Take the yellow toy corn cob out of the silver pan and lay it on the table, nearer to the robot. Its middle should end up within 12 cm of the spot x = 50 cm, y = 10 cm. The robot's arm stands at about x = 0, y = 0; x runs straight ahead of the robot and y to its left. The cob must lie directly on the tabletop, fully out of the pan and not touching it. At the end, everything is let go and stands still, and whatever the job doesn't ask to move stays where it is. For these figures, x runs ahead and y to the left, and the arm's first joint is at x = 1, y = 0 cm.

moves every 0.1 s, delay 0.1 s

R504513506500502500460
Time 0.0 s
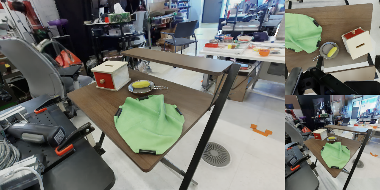C531 R453464367495598518435483574088e363394278

R508527511500505501460
R509529512500506501464
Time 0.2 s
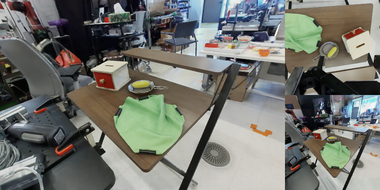C531 R453465368495598518435483574080e364394279

R511536516500507501474
R512538519500508501485
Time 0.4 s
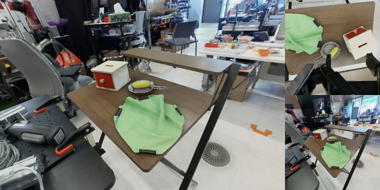C531 R455470369495598518437483576059e365393281

R512541522501509501495
R508530517501507501500
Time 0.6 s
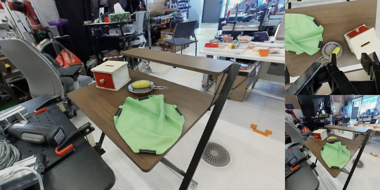C531 R457476371496598517440484578048e368393283

R509531517501507501500
R510532518501508501500
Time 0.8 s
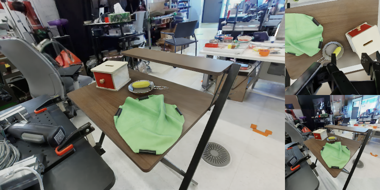C531 R459481373496598517442483580048e371393286

R511537520501509501500
R508529516501507501500
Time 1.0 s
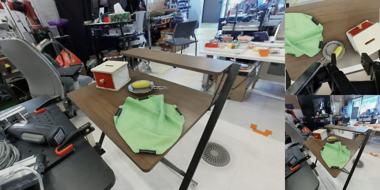C531 R460486375496598518445483582048e373393288

R509532517501507501500
R510534518501508501500
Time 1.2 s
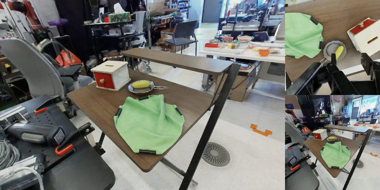C531 R462491377496598517447483583048e376394291

R512538521501509501500
R512543522500510501500
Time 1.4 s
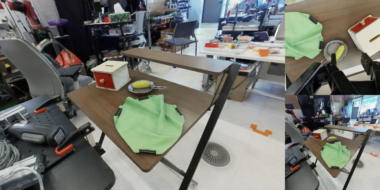C531 R464497380497598518451483586048e379394294

R513545523500510501500
R514545524501510501500
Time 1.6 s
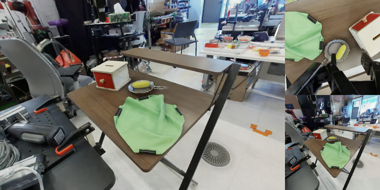C531 R465502381497598517454483587048e382395297

R511530520501508501500
R512529521501508501500
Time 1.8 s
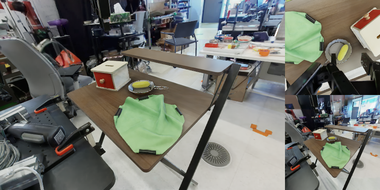C531 R467509384497598517458483589048e385396301

R513529523501508501500
R515534526501509501500
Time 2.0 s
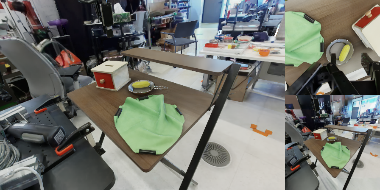C531 R468515386498599517462483591048e389398304

R512527522501507501500
R513530523501507501500
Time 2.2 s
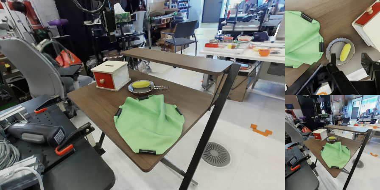C531 R469519387498599517464483592048e391399306

R515532524501508501500
R516537526501509501500
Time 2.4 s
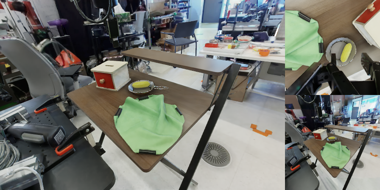C531 R471523389498599517467483593048e394401310

R517542528501510501500
R518544529501510502500
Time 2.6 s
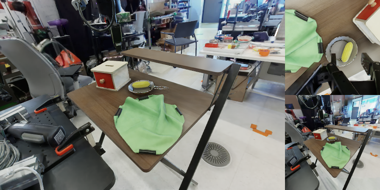C531 R473530392498599517471483594048e398405314

R519545529501510502500
R515532524501507501500
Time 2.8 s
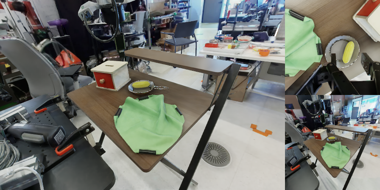C531 R474535394498599517475483595048e401407317

R516531524501507501500
R516532525501508501500
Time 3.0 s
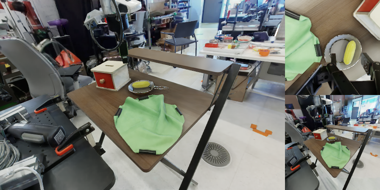C531 R476541396498599517478483596048e404411321

R517537527501509501500
R514529522501507500500
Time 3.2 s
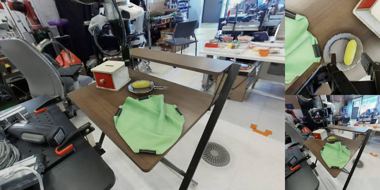C531 R478546398498599517481483597048e407414323

R514533523501508500500
R515535524501508501500
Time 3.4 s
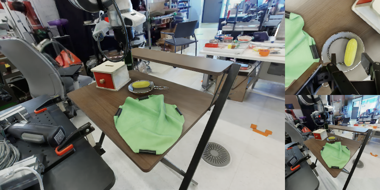C531 R480551401498599517484483597048e409418326

R517536524501509501500
R515530521501507500500
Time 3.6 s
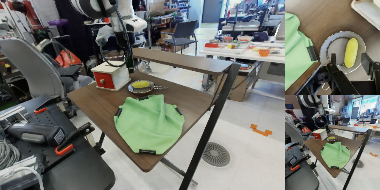C531 R481557403498599517488483598048e412422330

R515527520501507500500
R513523519501506500500
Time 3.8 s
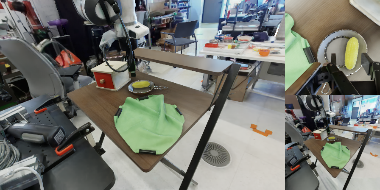C531 R482560405499599517490483598048e413425331

R513520518501506500500
R512518516501505500500
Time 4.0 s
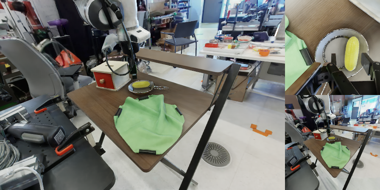C531 R483564406498599517493483598048e415428333

R511515514500505500500
R510513512500504500500
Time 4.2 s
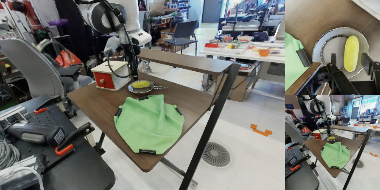C531 R484566408498599517494483598048e416431335

R508511511500504499500
R507510510500504499500
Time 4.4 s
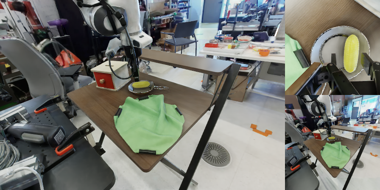C531 R485569409499599517496483598048e417433336

R507509510500504500500
R507509510501503500500
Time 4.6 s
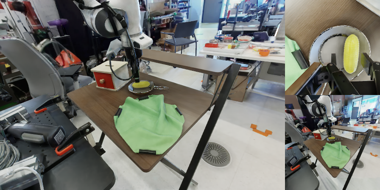C531 R486570409499599517497483599048e417434337

R507506508
R506504506
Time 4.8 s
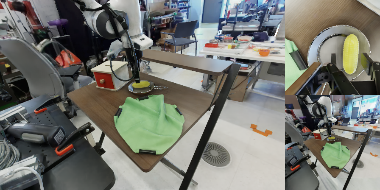C531 R486571410499599517498483599048e417435337

R505502505
R505500505
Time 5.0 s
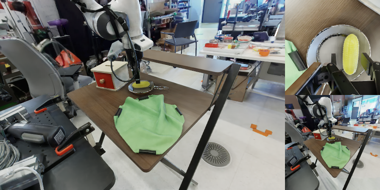C531 R486572410499599517498483599048e418436337

R505500505
R504500504
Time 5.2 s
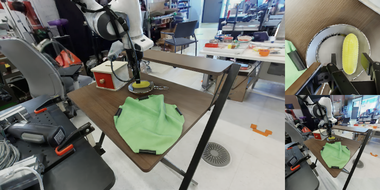C531 R487572411499598517498483598048e418436337

R502501502
hold
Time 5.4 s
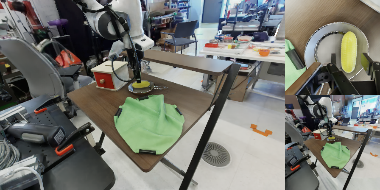C531 R488572411499598518499482598048e418437338

hold
hold
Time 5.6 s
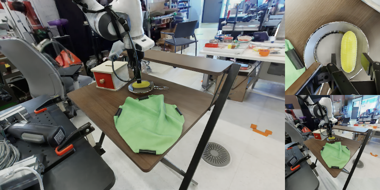C531 R488572411499598518499482598048e418437338

hold
hold
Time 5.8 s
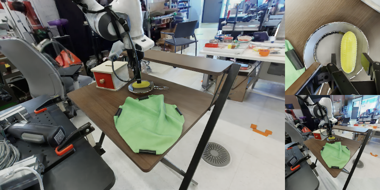C531 R487572412499598518499482598048e418437338

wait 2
R504505505
R508509510
R508510510
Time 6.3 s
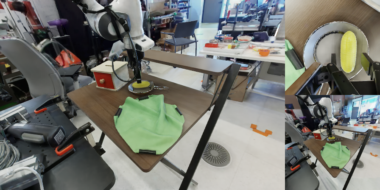C531 R488572412500598518499482598048e418438338

R506515508
R503517505
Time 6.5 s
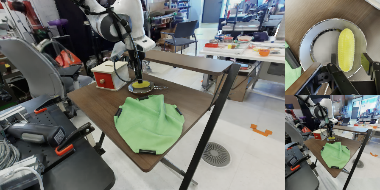C531 R489573413500598518499482598048e418440339

R501515503
R500513503
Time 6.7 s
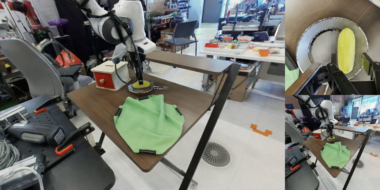C531 R490576414500598518499482598048e419442340

R500511503
R499510503
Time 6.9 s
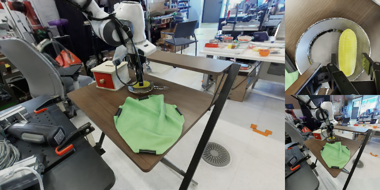C531 R490578414500598518499482598048e420443340

R499508502
R499509501
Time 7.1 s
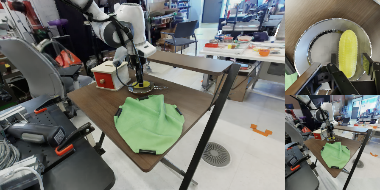C531 R489579414500598517499483598048e420444341

R498509500
R498507500
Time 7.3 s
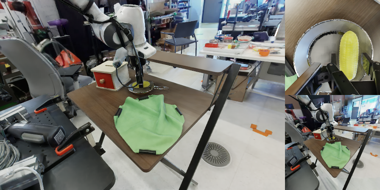C531 R489580414499599517499483599048e420445341

R499505501
R500503502
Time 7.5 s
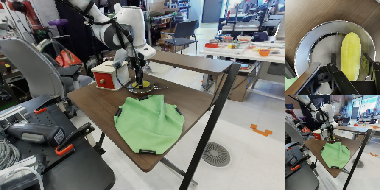C531 R489581414499599517499483599048e420445341

R501501503
R501501503
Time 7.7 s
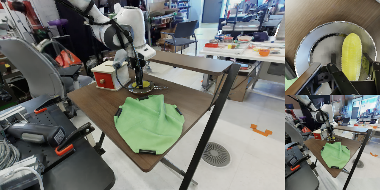C531 R489581414499599517499483599048e420446341

R501501503
R500501502
R500501502
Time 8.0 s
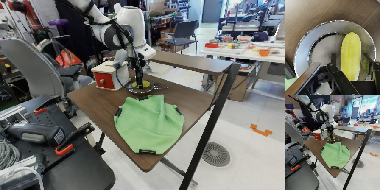C531 R489581414499599517499483599048e420446341

hold
R499500501500500500460
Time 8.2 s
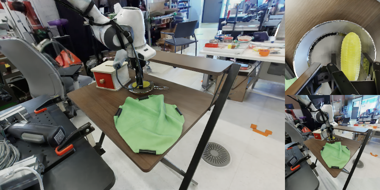C531 R489582414499599517499483599048e420446341

R500500501500500500460
R500499500500500500460
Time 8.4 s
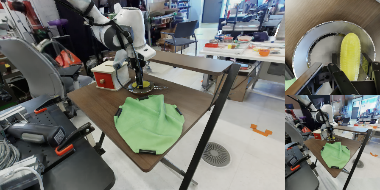C531 R489582414499598517499483598041e420446341

R500500500500500500464
R500500499500500500475
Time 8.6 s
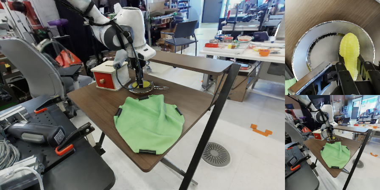C531 R489582415499598517499483598025e420446341

R500500499500500500475
R500500499500500500475
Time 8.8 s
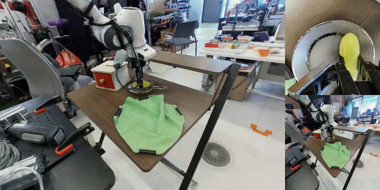C531 R489582415500598517499483598025e420446341

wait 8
R500488494
R499476490
R490465480
R480455470
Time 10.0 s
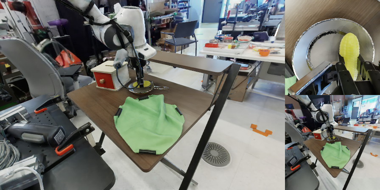C531 R490580414500598518500482598025e420445341

R467458462
R458464458
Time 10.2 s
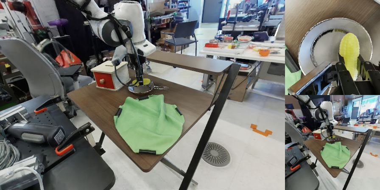C531 R489576412501598518500482598025e419440339

R453472457
R449481458
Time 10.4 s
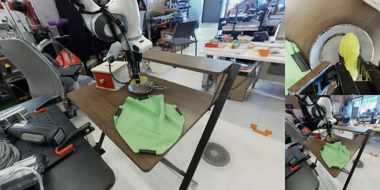C531 R484571406501598518501482598025e416432336

R448486459
R450489461
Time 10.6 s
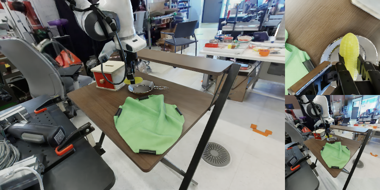C531 R477570402500598518501482598025e414428334

R450493462
R451496463
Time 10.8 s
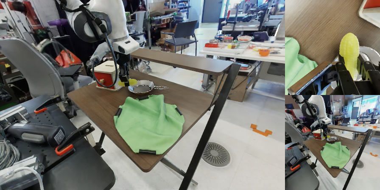C531 R473570399500598517501483598025e412425332

R453497465
R454502466
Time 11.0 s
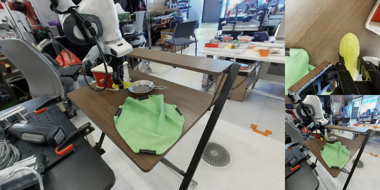C531 R466571395500598517501483598025e411422331

R456505468
R459506470
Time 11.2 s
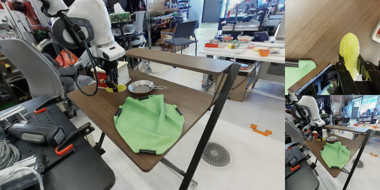C531 R460573391500598517501483598025e409421330

R470503476
R476503481
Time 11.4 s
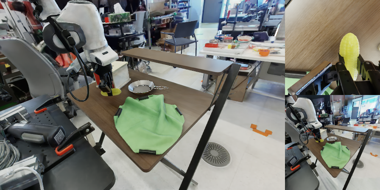C531 R454575388500599517501483599025e409420330

R482503485
R485504487
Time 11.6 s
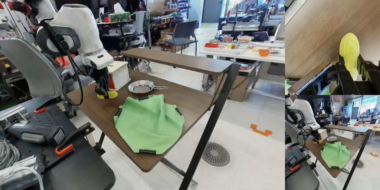C531 R450577386500599517501483599025e409420330

R487505489
R490505491
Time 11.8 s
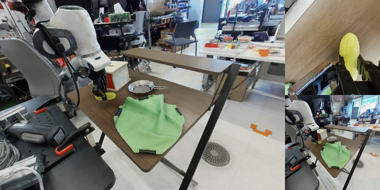C531 R448578385500598517501483598025e410420329

R493506493
R495507494
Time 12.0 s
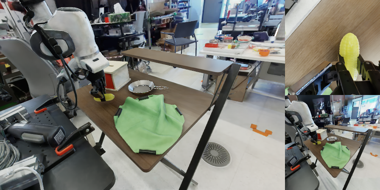C531 R447579384500598517501483598025e410420329

R496508495
R496509495
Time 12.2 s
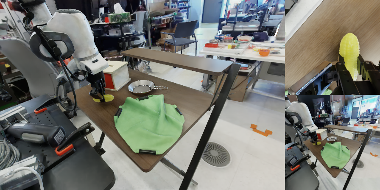C531 R446580384500598517501483598025e411421330

R496509496
R497507496
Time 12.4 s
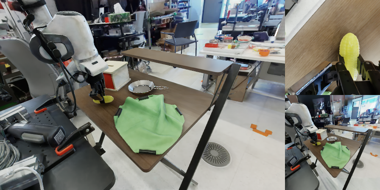C531 R446582384500598517501483598025e411422330

R498504497
R499501497
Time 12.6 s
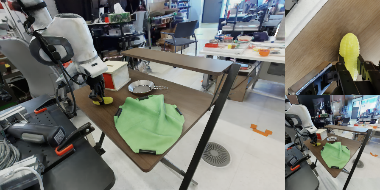C531 R445582384500599517501483598025e412423330

R500500498
R500500497
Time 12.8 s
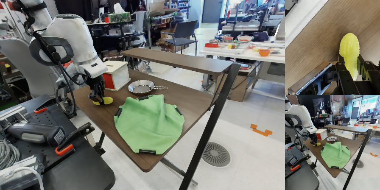C531 R445583384500598517501483598025e412423331

R500500497
R500500497
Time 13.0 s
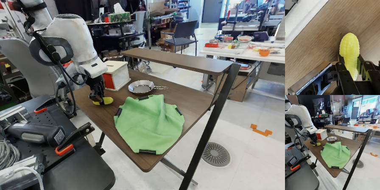C531 R445583384500598517500483598025e412423330

R500500498
hold
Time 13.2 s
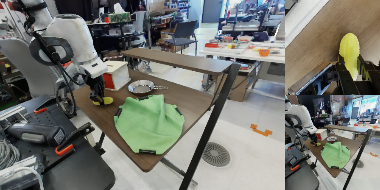C531 R445583383500598518500482598025e412423330

hold
hold
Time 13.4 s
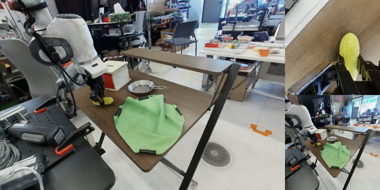C531 R445583383500598518499482598025e412423330

hold
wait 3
R499500499500500500533
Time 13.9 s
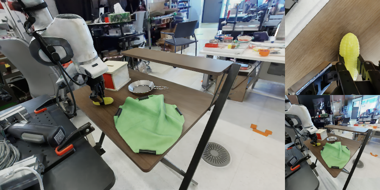C531 R445583383500598518499482598025e412423330

R499500499500500500533
R499500499500500500533
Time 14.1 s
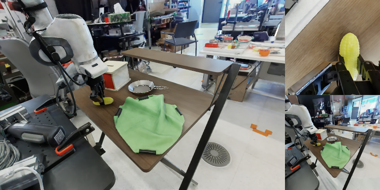C531 R445583383500598518499482598029e412423330

R500499500500501500524
R501499501500501500514
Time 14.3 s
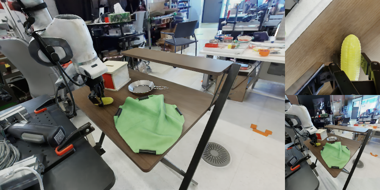C531 R445583383499599517499483599048e412423330

R502498502500500500505
R502498502
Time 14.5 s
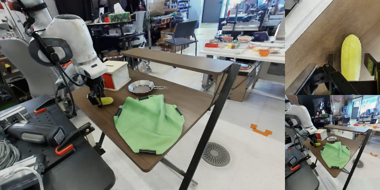C531 R445583382499599517499483599058e412423330

R502498502
R502498502
R502498502
R502498502
R501499501
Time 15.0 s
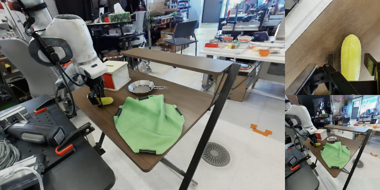C531 R445583383499598517499483598058e412423330

hold
R500476500500500500530
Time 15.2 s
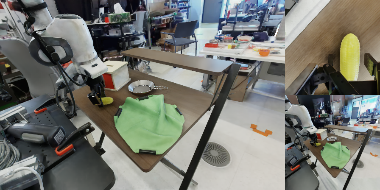C531 R445583383500598517499483598058e412423330

R500452500500500500530
R498431499499500500528
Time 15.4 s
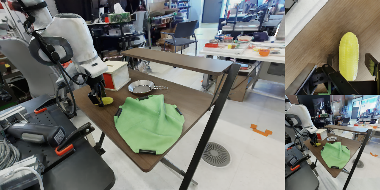C531 R446581384500598518499482598065e411421330

R493417496499501501518
R488435493499501502508
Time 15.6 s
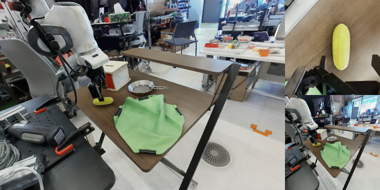C531 R448572385501598518498482598084e406416327

R486459489
R487484486497501502500
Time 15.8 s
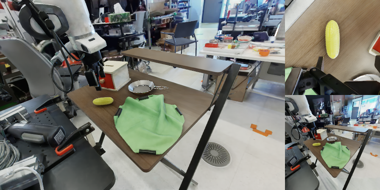C531 R448561387501598520498480598088e400409323

R490500486497501502500
R491505489497501502500
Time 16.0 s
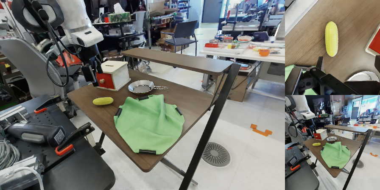C531 R447557385501598520498480598088e397407320

R492505492497501501500
R495503494
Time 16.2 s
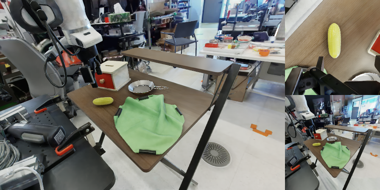C531 R446558384500598518499482598088e397407320

R497501497
hold
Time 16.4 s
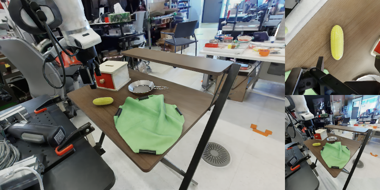C531 R445559383500598517499483598088e397407320

hold
hold
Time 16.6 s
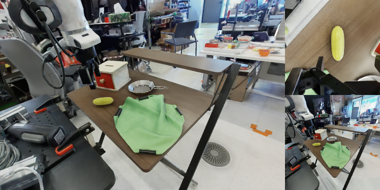C531 R445559383500599517499483599088e396407320

hold
hold
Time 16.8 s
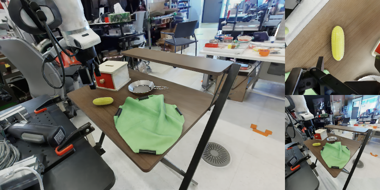C531 R445559383500599517499483599088e396407320

hold
hold
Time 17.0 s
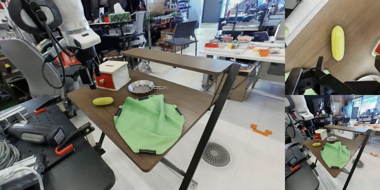C531 R445559383500599517499483599088e396407320

hold
hold
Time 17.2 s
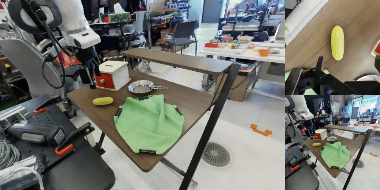C531 R445559383500599517499483599088e396407320

hold
hold
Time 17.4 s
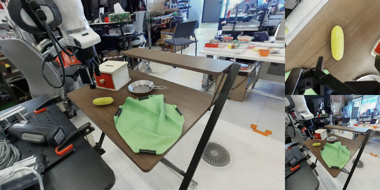C531 R445559383500599517499483599088e396407320

hold
hold
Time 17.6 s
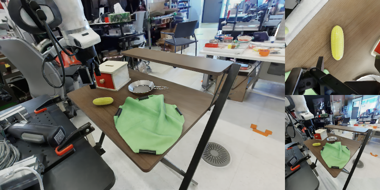C531 R445559383500599517499483599088e396407320

hold
hold
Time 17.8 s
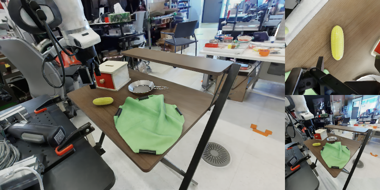C531 R445559383500599517499483599088e396407320

done
